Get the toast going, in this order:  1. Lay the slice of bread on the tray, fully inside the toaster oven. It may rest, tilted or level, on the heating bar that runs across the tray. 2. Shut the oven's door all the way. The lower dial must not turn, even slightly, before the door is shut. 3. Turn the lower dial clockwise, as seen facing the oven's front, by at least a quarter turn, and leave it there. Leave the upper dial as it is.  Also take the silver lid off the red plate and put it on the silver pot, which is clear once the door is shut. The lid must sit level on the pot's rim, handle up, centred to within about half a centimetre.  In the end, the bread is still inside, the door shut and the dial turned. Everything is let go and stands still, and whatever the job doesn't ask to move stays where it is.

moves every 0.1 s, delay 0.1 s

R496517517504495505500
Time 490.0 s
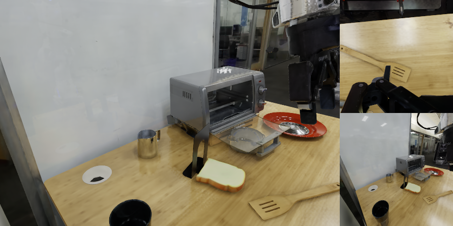C523 R566542334521596480423503436087e651444287

R492534533507490510500
R491549548510485514500
R494557555511483515500
R495558558511482515500
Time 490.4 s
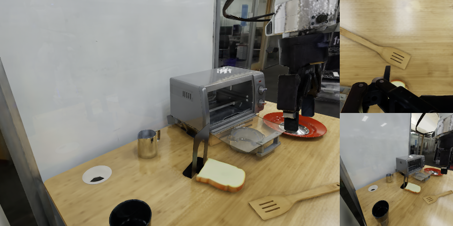C523 R562553345509599490430499429087e650445290

R494557558512481515500
R493556557512481515500
R492555556512480515500
R491555556512480515500
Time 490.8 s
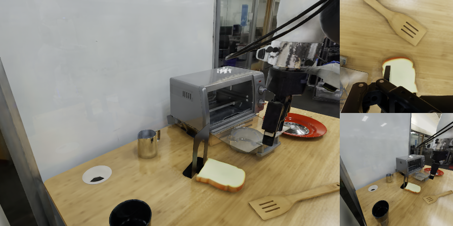C523 R559570361493600502443498418087e644446297

R490556556512481516500
R493540540508487511500
R497524525505492506500
R497508512503495503500
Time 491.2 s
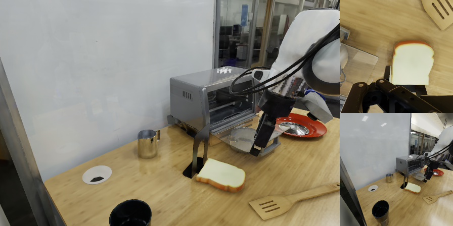C523 R558585374480598509456500410087e637449306

R495497506502497502500
R496493504
R497494503
R497495502
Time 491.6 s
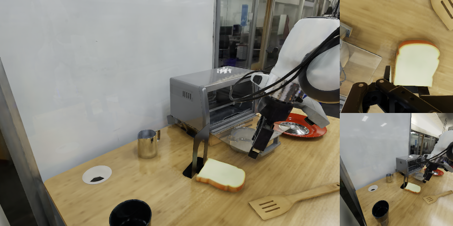C523 R557585375479597510458500409087e636450307

R499496501
R500498500
hold
hold
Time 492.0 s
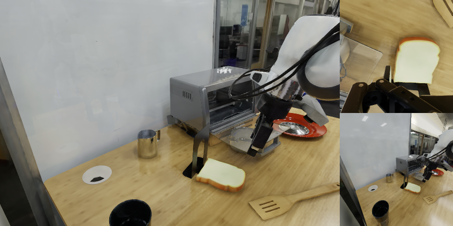C523 R556584376478597511458500409087e636450307

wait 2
R500519496501500501500
R499537493502500502500
R498554490504501502500
R497566489504501502500
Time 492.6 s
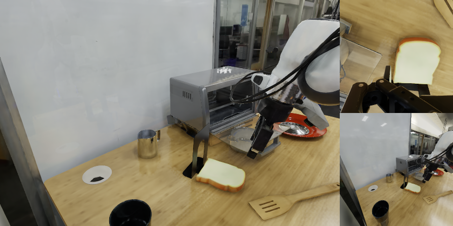C523 R556589375476596513458502409087e633452310

R495568489504501502500
R494566491503501503500
R492554496502501502500
R491544500
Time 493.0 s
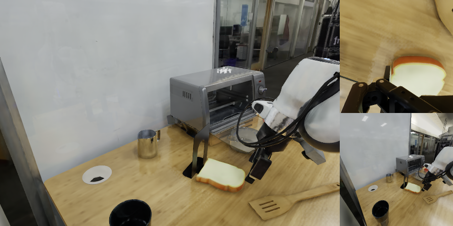C523 R556607371475595516458504410087e625459318

R486528505
R480515509
R477508508
R477505507499502501500
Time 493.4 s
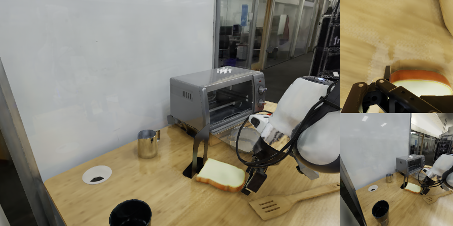C523 R553613372474595517457504410087e620464322

R480507506498505500500
R482508505496507499500
R482509505495509498500
R481510504494510498500
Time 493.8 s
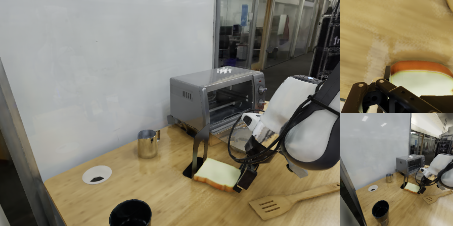C523 R549613374474595516454503411087e617465322

R485509503495508498500
R490509502497506499500
R494509502498505499500
R497508501498504499500
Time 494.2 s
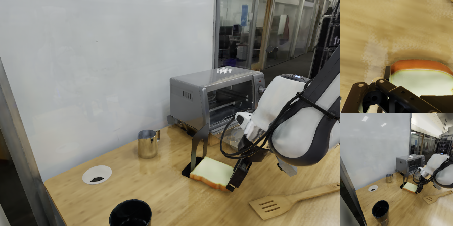C523 R545613375475596515450501413087e615466321

R497508501498503499500
R497507501498503499500
R497506501
R498505501
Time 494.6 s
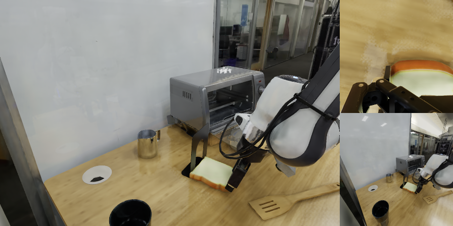C523 R545614375476596514448500414087e614467321

R499503500
hold
hold
hold
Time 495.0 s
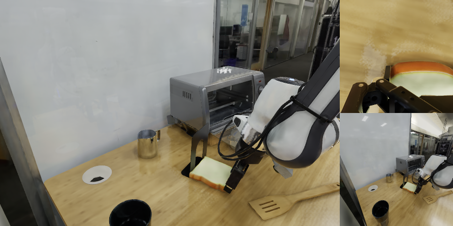C523 R545615375477596514447500415087e613468321

hold
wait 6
R501499500500500500460
R501499500500500500460
R501499500500500500460
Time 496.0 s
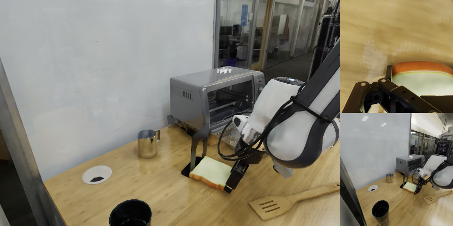C523 R545615375477596514448500415084e613468322

R501499500500500500460
R501499500500500500460
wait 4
R504493498
R506487496
R511467493
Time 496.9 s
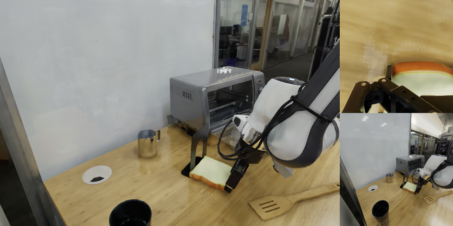C523 R545614375477596514448500415084e615466320

R515448490
R518428487
R519414484
R522412485
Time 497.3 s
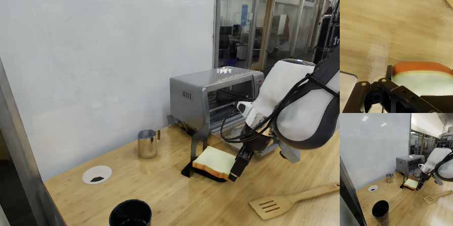C523 R548599375477596515448500415083e623458314

R524416487
R530434502501500502490
R535450516502499503490
R541473536503499504490
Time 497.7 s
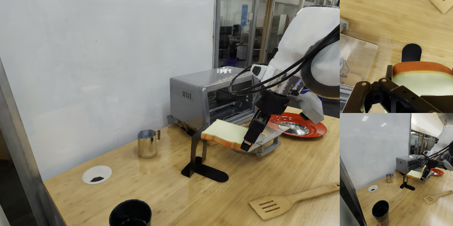C523 R555575376476596516446500416083e638448303

R545489551503497505490
R547500562503497506490
R546504568504496506490
R542505572505496506490
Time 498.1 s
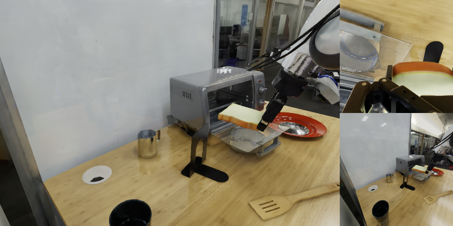C523 R571572392471594517446499416083e644447303

R538505577506496506490
R527509577505497506490
R518512577505497506490
R498518576506499507490
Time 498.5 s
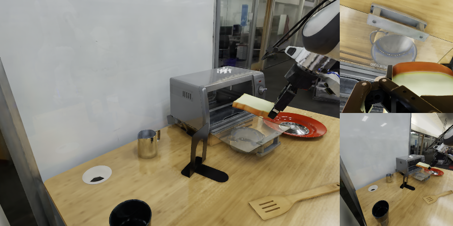C523 R584572412465591521446499416083e642449310

R482523574507502507490
R463530571507504508490
R450534569507505508490
R447535567508505508490
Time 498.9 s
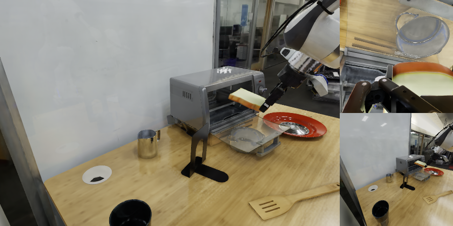C523 R579575430458587527443498418082e635456322

R449534566509506507490
R455529561509506507490
R461523557508506506490
R466520551508506506490
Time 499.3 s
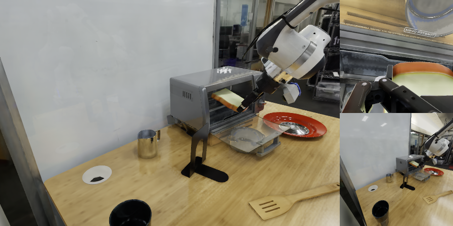C523 R566582444454582533438498421082e627466333

R469517547508505506490
R475519538507504505490
R480521531507503504490
R485523526507502504490
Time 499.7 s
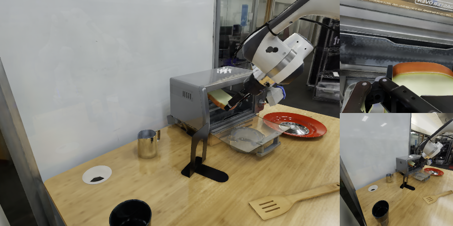C523 R558584453451578539436498423082e624474340

R487524523506501504490
R491520518505501503514
R495516515504501501506
R497512511504502500506
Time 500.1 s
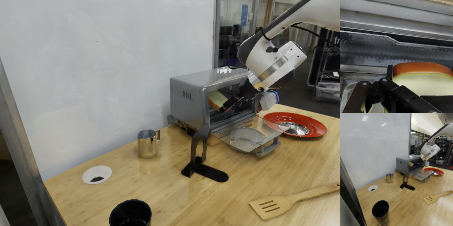C523 R556587457449576541436498423087e623479344

R498510508504501500500
R498510506503501500500
R499511505
R500511505
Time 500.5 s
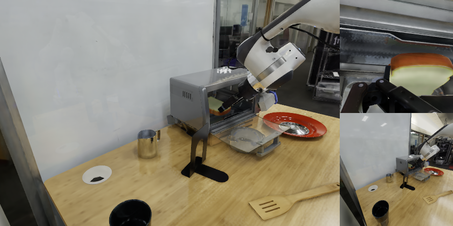C523 R555588458449575542435499424087e623480345

R500508503
R500504502
hold
R499498500
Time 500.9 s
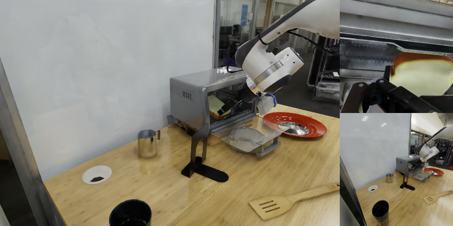C523 R555591459449575543435500424087e623482346

R500497499
R500498499
R501499498
R501499498
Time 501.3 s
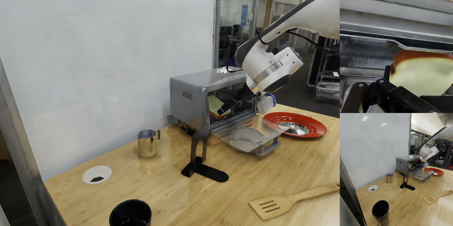C523 R555590460449574544435500424087e623482346

R501499498
R501499498
R501499498
R501499498
R501499498
R501499498
R501499498
R501499498
R506496492
R511493485
R521482474
R529471464
R540468452
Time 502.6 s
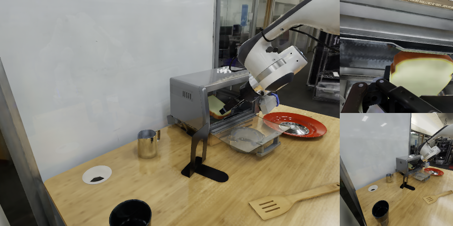C523 R558587456449574544434500425087e626477343

R548468442
R556480442492510510484
R561491446484521521484
R562500453478529532469
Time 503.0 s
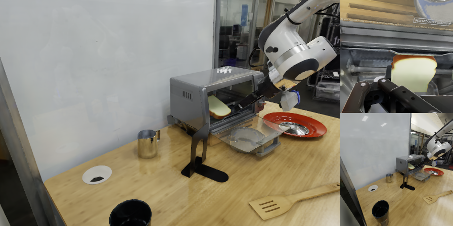C523 R573580442448573545427490432074e635465336

R561504461475533538479
R559505466474536540464
R557504468472538542472
R555503468471539543464
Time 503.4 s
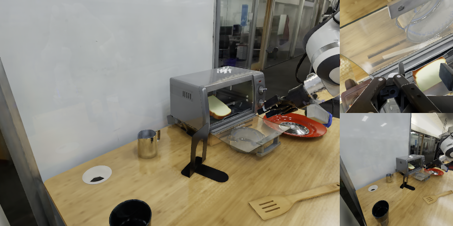C523 R592584432439563548421447469044e645458331

R554501468471540543473
R555501469471541543465
R555500470471541544475
R538497479480529532485
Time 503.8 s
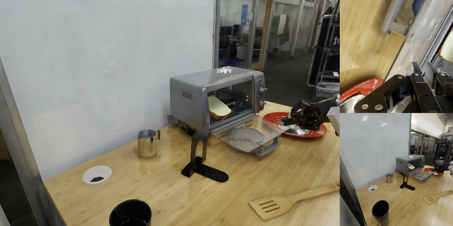C523 R609587424437552558448417518005e652455327

R521494487488517520495
R506491496494508511500
R497490500497504507500
R496491502498502505500
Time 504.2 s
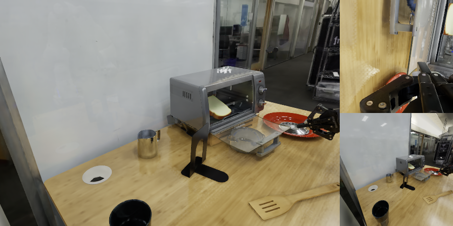C523 R615588420438549562462413531000e655454326

R496493501498502505500
R497496501499501503500
R498498500
hold
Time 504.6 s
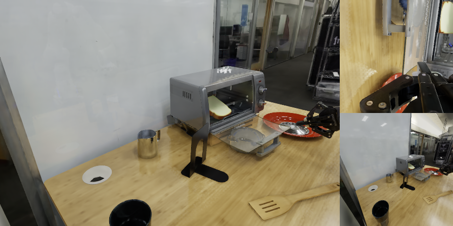C523 R614586421437547562466412533000e655453325

hold
hold
hold
hold
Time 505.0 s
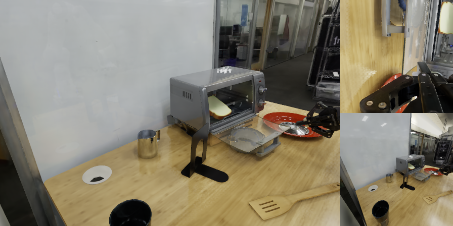C523 R614586421437547562467412533000e655453325

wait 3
R499518501
R498537503499500499500
R497552506
R495563510499499498500
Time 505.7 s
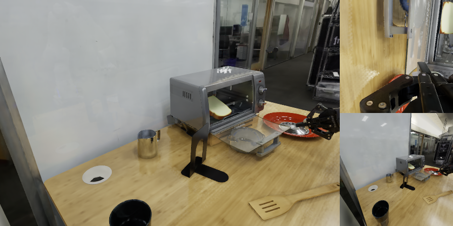C523 R614590419437547562467412534000e654456328

R488551524
R481536535
R479512539
R479495537502499498500
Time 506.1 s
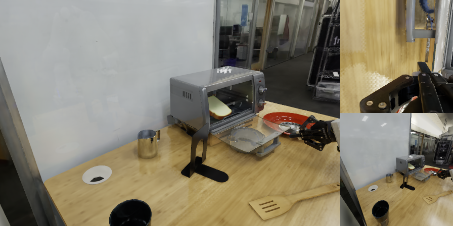C523 R611599423437547561467412534000e653461337

R485475529502500499500
R487456525503501502500
R486442527504501504500
R484433528505501504500
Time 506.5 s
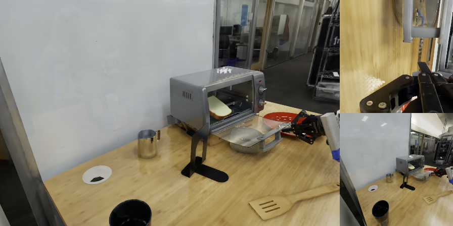C523 R607593430436545562468411532000e652461336

R479433532505500504500
R474437534505499504500
R469446540505499505500
R466454545505499505500
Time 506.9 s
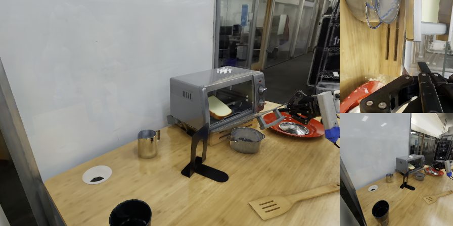C523 R602577437435539565473408527000e651457330

R464466548504499504500
R463475551503499504500
R462486552502499503500
R463496554502500502500
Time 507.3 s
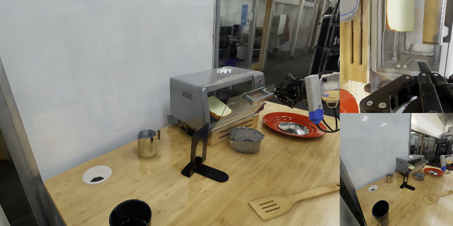C523 R592563449432530566478405521000e649457330

R469504547
R475510540
R481512534
R485513530
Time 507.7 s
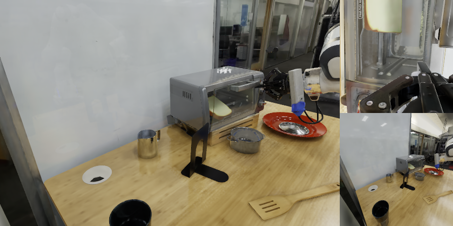C523 R584561458431528566479404518000e647461335

R490512523497502500500
R493512518497502500500
R497512513497502499500
R498512511
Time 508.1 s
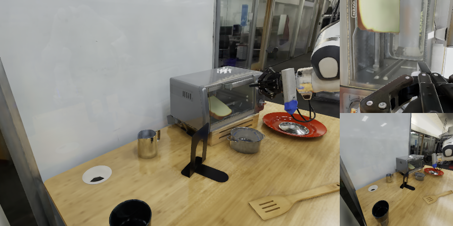C523 R582561462431527566480404519000e645464338

R499511510
R498511509
R498509508
R499508506
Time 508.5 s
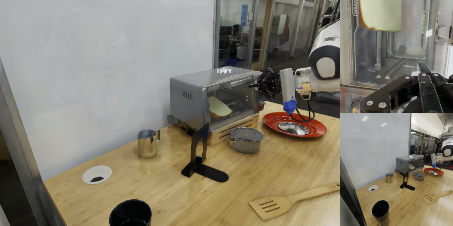C523 R582562463432529567479404520000e645464339

R499508506
R499508506
R499508506
R499508506
R499508506
R499508506
R499508506
R499508506
R499508506
R513511497
R527513488
R540522484501502503514
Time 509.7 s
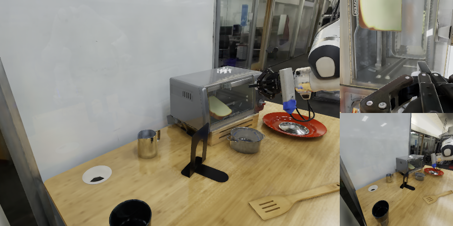C523 R583563463432530567479405521000e646464339

R549526481503503505512
R551533488507506510526
R551539496510509513516
R549545502511512516532
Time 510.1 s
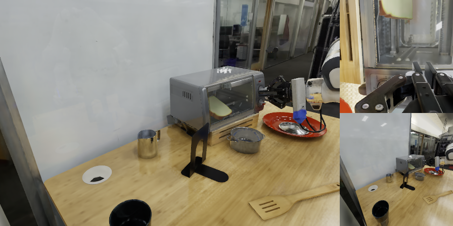C523 R596572461434523571489403521023e650467343

R548549506512513517523
R535534505509510511514
R522518502507506506505
R510501502506503501500
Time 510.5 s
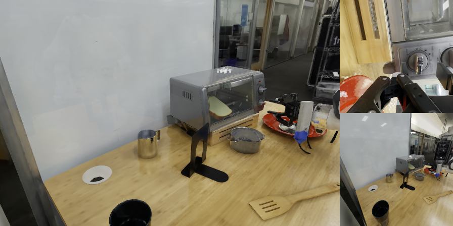C523 R607586462439510579504401516046e653476351

R503489502505501500500
R502486502505501499500
R502488499504500499500
R502491497503500499500
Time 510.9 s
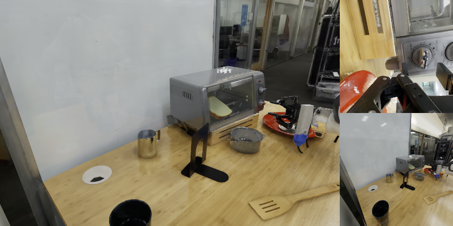C523 R608586463440507580505401513046e654478353

R503494496
R503497495
R503499495
R503500495
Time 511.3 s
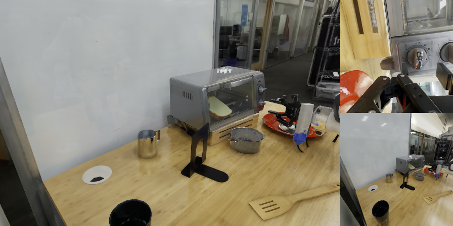C523 R608585463440506580505401511046e654477352

R502500497
hold
hold
hold
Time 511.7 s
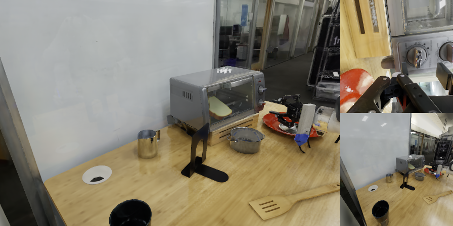C523 R609585462440506580505401511046e654477352

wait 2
R495501507499500502500
R491501512498501503500
R486501518497501504500
R482502523496500506500
R481505524495500505500
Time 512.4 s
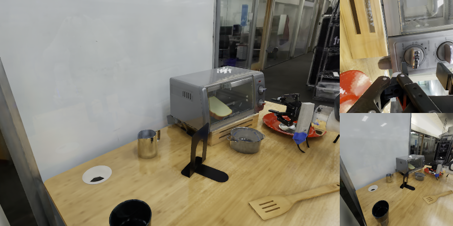C523 R607583464441505580507401511046e654477352

R483509524495500504500
R486512522495500503500
R487513520496500502500
R490513517496500502500e503515511
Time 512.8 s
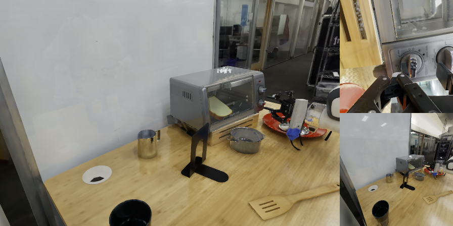C523 R603582468440505580509401512046e652478353

R493512513496500502500e504513509
R495511511496500502460
R498510510497500502460
R499509510497500501460
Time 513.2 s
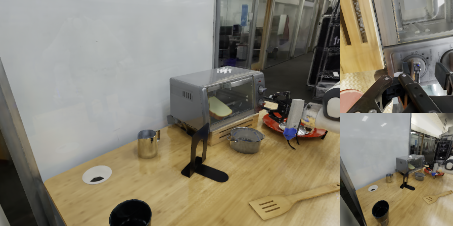C523 R602583469440505580509401513033e652480354

R499509509497500501468
R498507508498500501477
R499502508499500502487
R499501507499500501488
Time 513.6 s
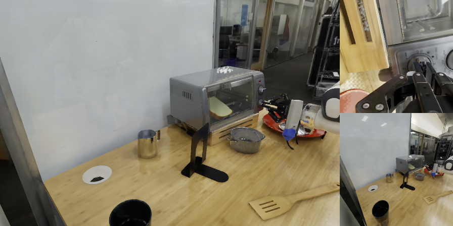C523 R602585470441506580510402515012e653481355

R499501507500500501488
R499501507500499500488
R499501507
R499501507
R499501507
R499501507
R499501507489501515490
R499501507478502530490
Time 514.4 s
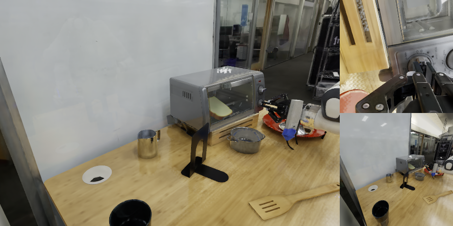C523 R602585470441506580514402518012e654481355

R499501507470502541490
R499502507466503546490
R499502507464503549490
R499502507463503550490
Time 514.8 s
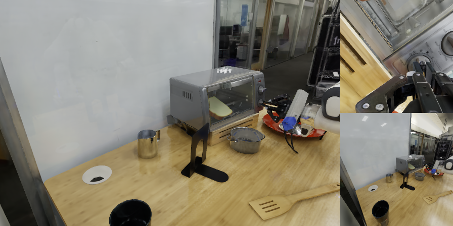C523 R602584470441506581554428545012e658481355

R498503507463503550490
R498503506463503550490
R498503506463503551490
R497503506463503551490
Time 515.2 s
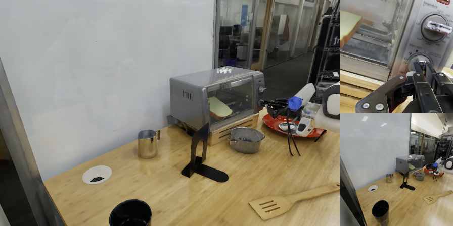C523 R602584470441507581579485559012e665482356

R497504506463503551490
R497504505463503551490
R496504505474502536490
R496503505485500521490
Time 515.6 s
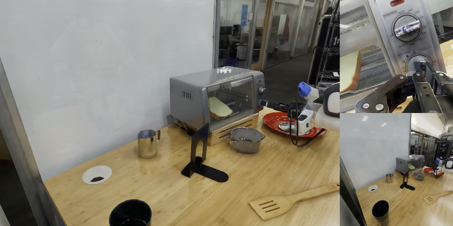C523 R603584470441507581574544550012e670484356

R496503504494499510490
R495503504497499504490
R495503504
R495503504
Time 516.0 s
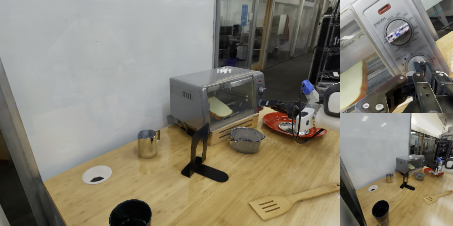C523 R603584470441506581571552548012e672485356

R495503504
R495503504
R495503504
R495503504
R495503504
R495503504
R495503504
R495503504500499501524
R495503504500499501524
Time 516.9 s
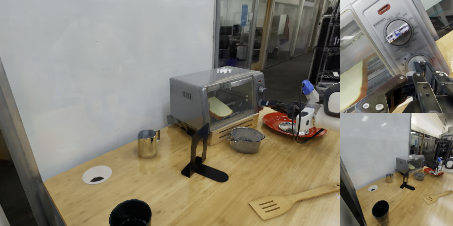C523 R603584470441506581571552547012e672485357

R495503504500499501524
R495505500499499500514
R495505496499498500505
R496503495
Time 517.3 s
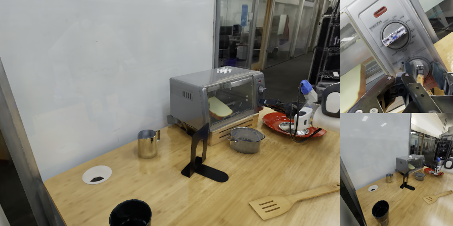C523 R602585472441506581570553547036e672486357

R497500496
R499499497
R500499498
R501499498
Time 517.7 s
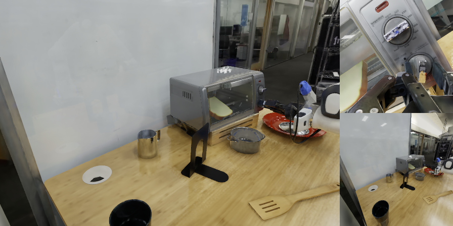C523 R601585472440506580570553548036e672487358

R502499498
R502499499
R509498489
R516497479
R523493471501494493500
R529487466503488486500
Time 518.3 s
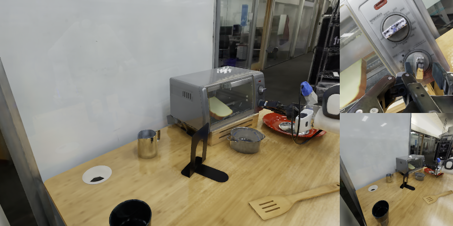C523 R603587469439508579570552549036e673485356

R534480467506480477500
R537477468507473469500
R535476469507469464496
R532477470508468461500
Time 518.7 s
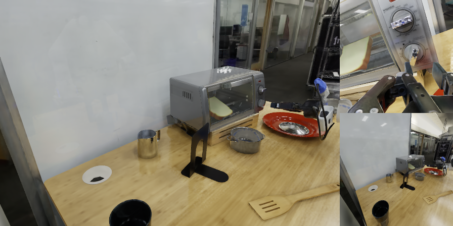C523 R614583462425522562566528570034e673476350

R527481473508468461495
R522487475508467461500
R516494481508466461500
R513499487508466461500
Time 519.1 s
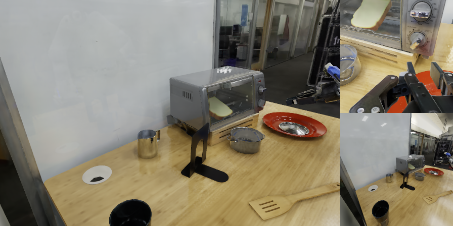C523 R624578455423551538542498591030e669467343

R510504493508466461500
R508509497508466462500
R507512500507465462500
R507514501507465462500
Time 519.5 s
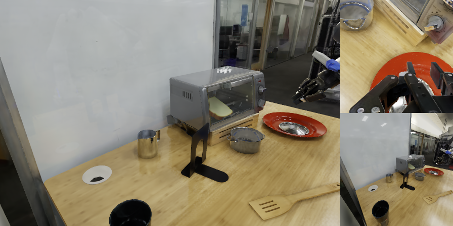C523 R628577455441579519503479598030e662464341

R509514501507465462500
R509515502506464463500
R510516501506464462495
R512517501505464462495
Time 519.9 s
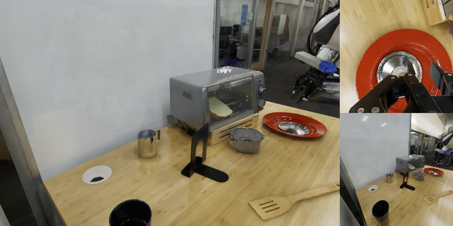C523 R630578456469594511465477591029e655465341

R512518501505464462500
R513519502504464461500
R510519500502475473500
R507519498499485485500
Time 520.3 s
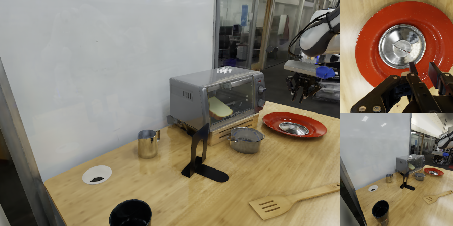C523 R633579458508598517427494568024e646465340

R508518496497493494500
R511516495496496497500
R510515495496497498500
R506515494496497498500
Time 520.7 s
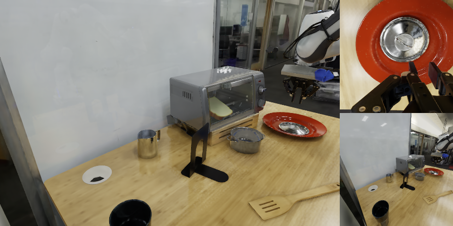C523 R634580458512598518425497566024e644466341

R503514494496496499500
R502510495497497499500
R501505497498498500500
R501500498
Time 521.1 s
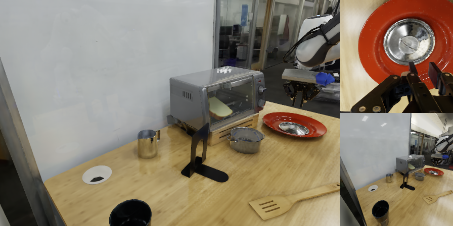C523 R634584457513598515423500564024e644467342

R500498499
R500497499
R499498499
R499498499
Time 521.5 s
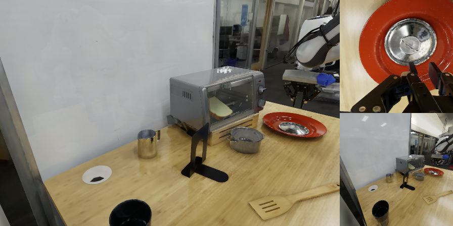C523 R635584457513598515423500563024e644467342

R498498499
R498498498
R498498498
R498499498
R498499498
hold
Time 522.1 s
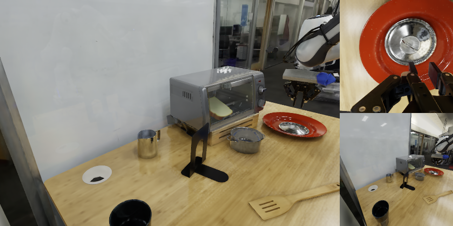C523 R635583457513598515423500563024e644467342

hold
hold
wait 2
R503513501499480500500
R505526503500459500500
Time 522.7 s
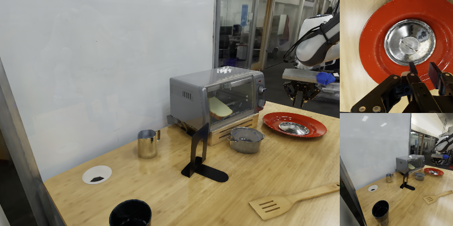C523 R634583457512598515420500560024e645467342

R509538506500444500500
R511546509502437500500
R511550510502437501500
R508550511502439501500
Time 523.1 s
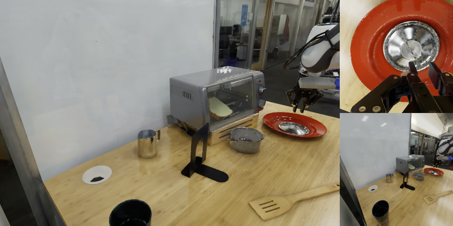C523 R637593457501599517400500506024e651470346

R504545510503457501500
R500540511503476501500e517525522
R496531511503489500500e508522517
R494525512503495500500
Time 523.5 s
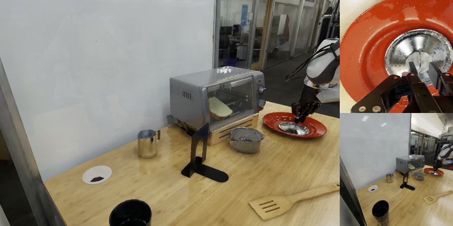C523 R639604457494599515404498472024e657474350

R496516512504497499500
R499511512504498499500
R501508511503498499500
R502507511503498498500
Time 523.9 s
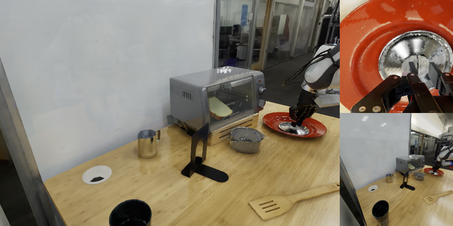C523 R638607457493599516405498470024e658476352

R502507511503499498500
R502507510503499498500
R501507508
R501506506
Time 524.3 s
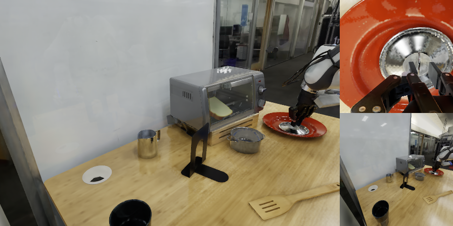C523 R638608459494598517405500468024e658477353

R501503504
R501501502
R501499501
R501498499
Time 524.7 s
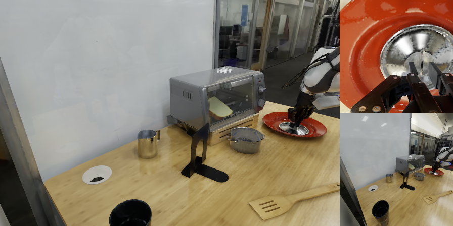C523 R638609460494598518405500469024e658479354

R501498499
R501499498
R501499498
R500499498
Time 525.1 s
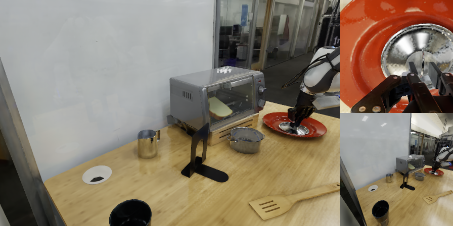C523 R638609460494598518405500469024e658479354

R500499498
R499499498
R499498498
R500498498
R500498498500500500475
R501498498500500500475
R501498498500500500479
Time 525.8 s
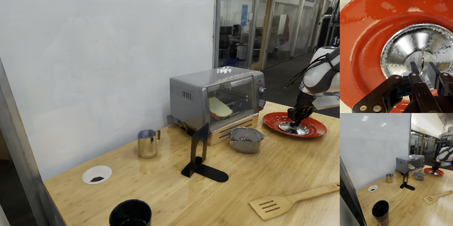C523 R638609460494598519405500469011e658479354

R500499498499500500489
R500500498
R500500497
R500500497
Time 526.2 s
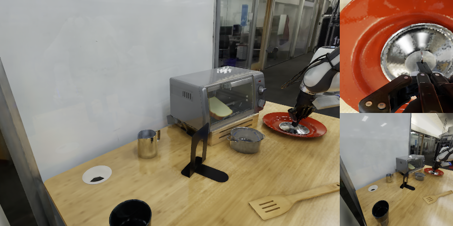C523 R638609460495598518405500469003e658479354

R500500497
R500500498
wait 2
R500497499
R500495500
R498482499
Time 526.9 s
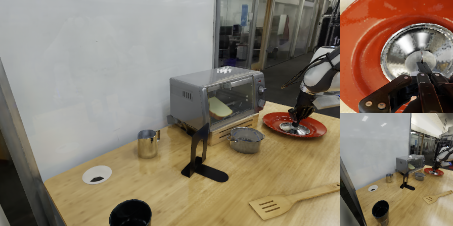C523 R638608460495598518405500469003e658478353

R496471498
R479461490
R461455481
R444458471
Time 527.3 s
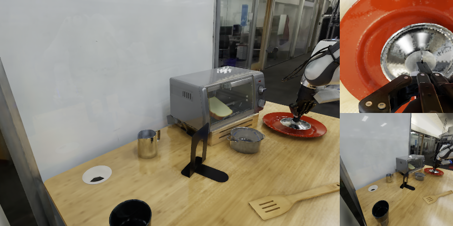C523 R635599459495598518405501469003e656473349

R434463464
R430473459
R430481456
R430487455
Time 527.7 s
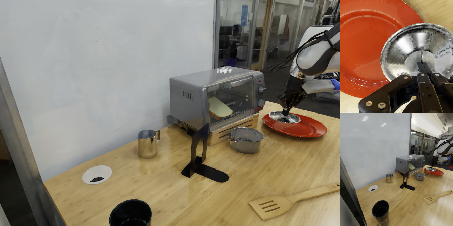C523 R614589448494598518405500469003e649466341

R430489456
R432491460
R434491465
R441494475
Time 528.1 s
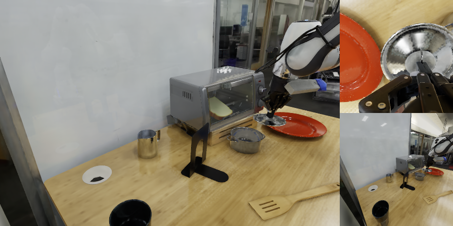C523 R592586435494598517405500469003e642462335

R446496484
R466498494
R481499502
R493500508
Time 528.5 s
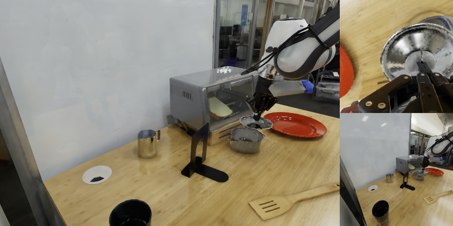C523 R579585429494598517405500469003e638461333

R497500510
R497500510
R497501509
R497503507
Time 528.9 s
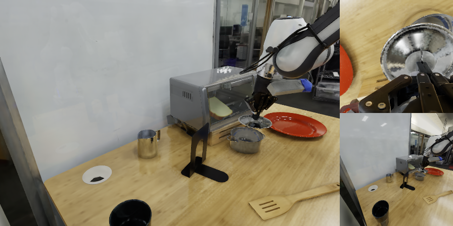C523 R579584430495598518405501469003e638462333

R497504504
R497504502
R497502500
R498500499
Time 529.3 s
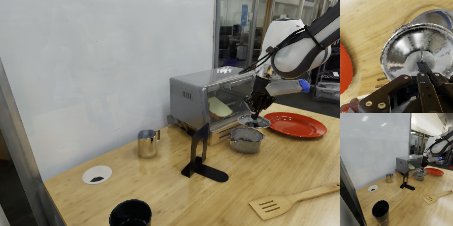C523 R579586431495598518405501469003e638463334

R499499499
hold
hold
hold
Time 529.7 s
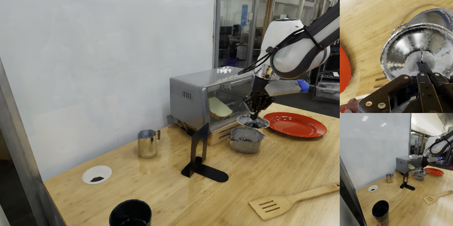C523 R578586431494598518405500469003e638463335

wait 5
R494503495502500501497
R488508491503500501497
R482512488504500502497
R479516485505500503497
R482520488504500503497
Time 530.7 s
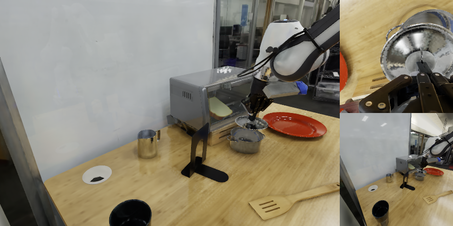C523 R574587429494598520405500469003e637463335

R488523492503500502497
R495521497
R499518501
R501512502
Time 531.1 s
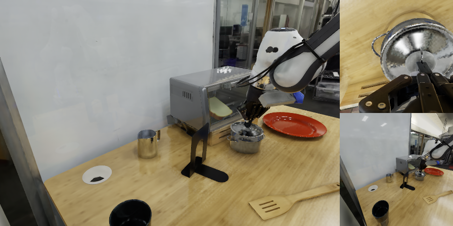C523 R571593426492598521405499469003e635465335

R500508502
R500504502
R499503502
R499503501
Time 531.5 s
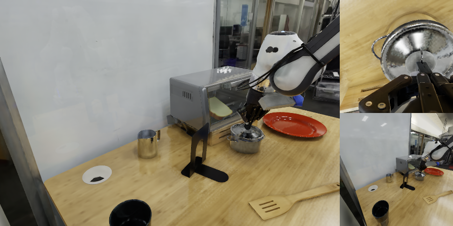C523 R572594427492598521405499469003e635465336

R499503501
R499503500
R500503500
R500502500
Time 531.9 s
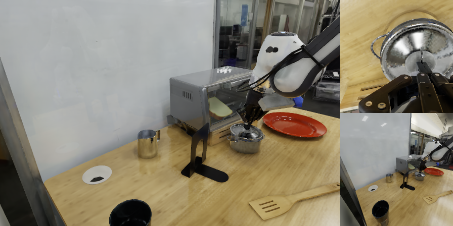C523 R571594427492597522405499469003e634465336

hold
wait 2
R501503499
R501506497499500499497
R502508496
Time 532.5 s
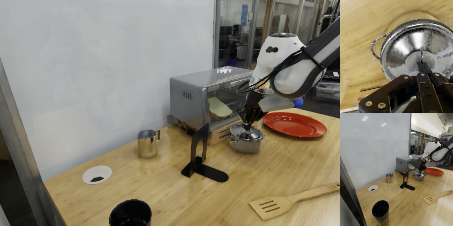C523 R572595427492597522405499469003e634466336

R501510496498500499497
R501507498
R501505499
R501505499
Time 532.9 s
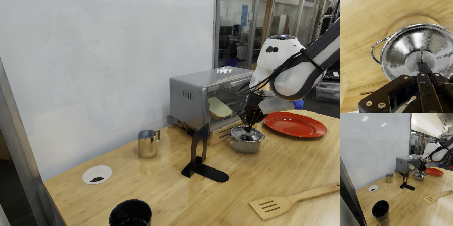C523 R572596426493597522405500469003e633466336

R501505499
R501505499499500500517
R501505499499500500517
R500504499499500500515
R500501500500500500506
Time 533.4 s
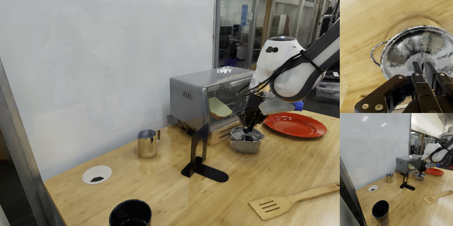C523 R572598425493598521405500469020e633466337

R500498502
R500498502
R499498501
R500498501
R500498501
R500498501
R500498501
R500487500
R501476499
R508462490
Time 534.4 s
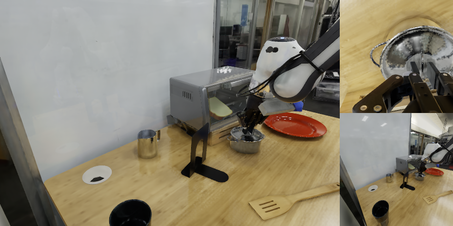C523 R572597426493597521405500469020e633466336

R515451480
R521444468
R526441458497499499500
R522457462497498499500
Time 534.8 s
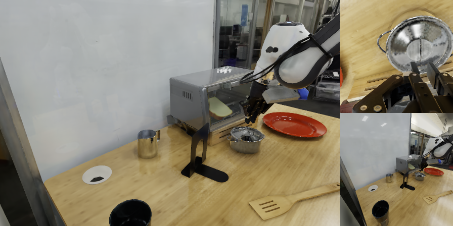C523 R574583425492597524404500471020e637460329

R517474469497498499500
R511490476497498499500
R507500482497498500500
R505503486496498500500
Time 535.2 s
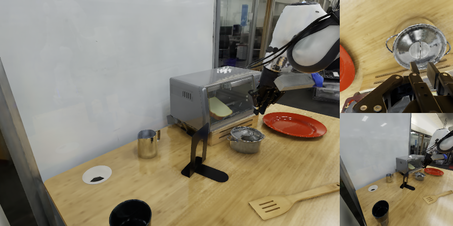C523 R578576420493597524404501471020e641454322

R503501488497498500500
R502499491498498500500
R502497493
R501497496
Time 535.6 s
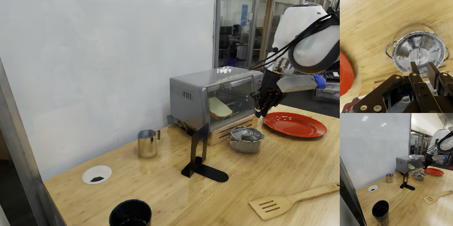C523 R578577418493597521405500470020e641454321

R501497498
hold
hold
hold
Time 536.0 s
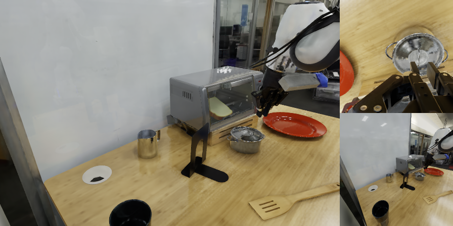C523 R579576417493598521405500469020e641453320

hold
hold
hold
hold
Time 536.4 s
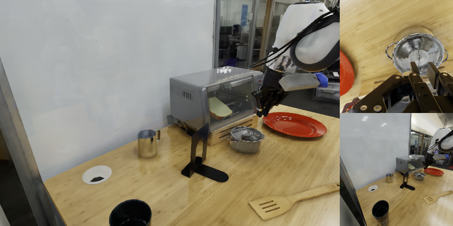C523 R579576417493598521405500469020e641453320

hold
hold
hold
hold
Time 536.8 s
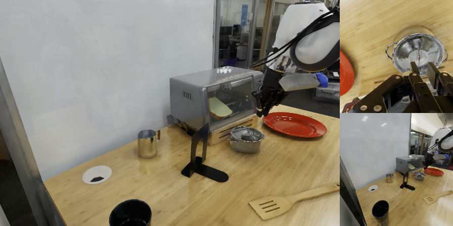C523 R579576417493598521405500469020e641453320

hold
hold
hold
hold
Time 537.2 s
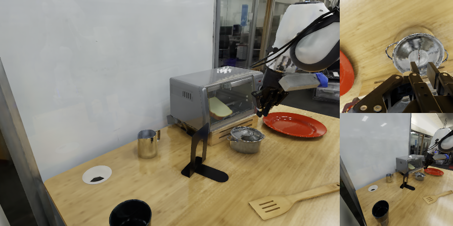C523 R579576417493598521405500469020e641453320

done
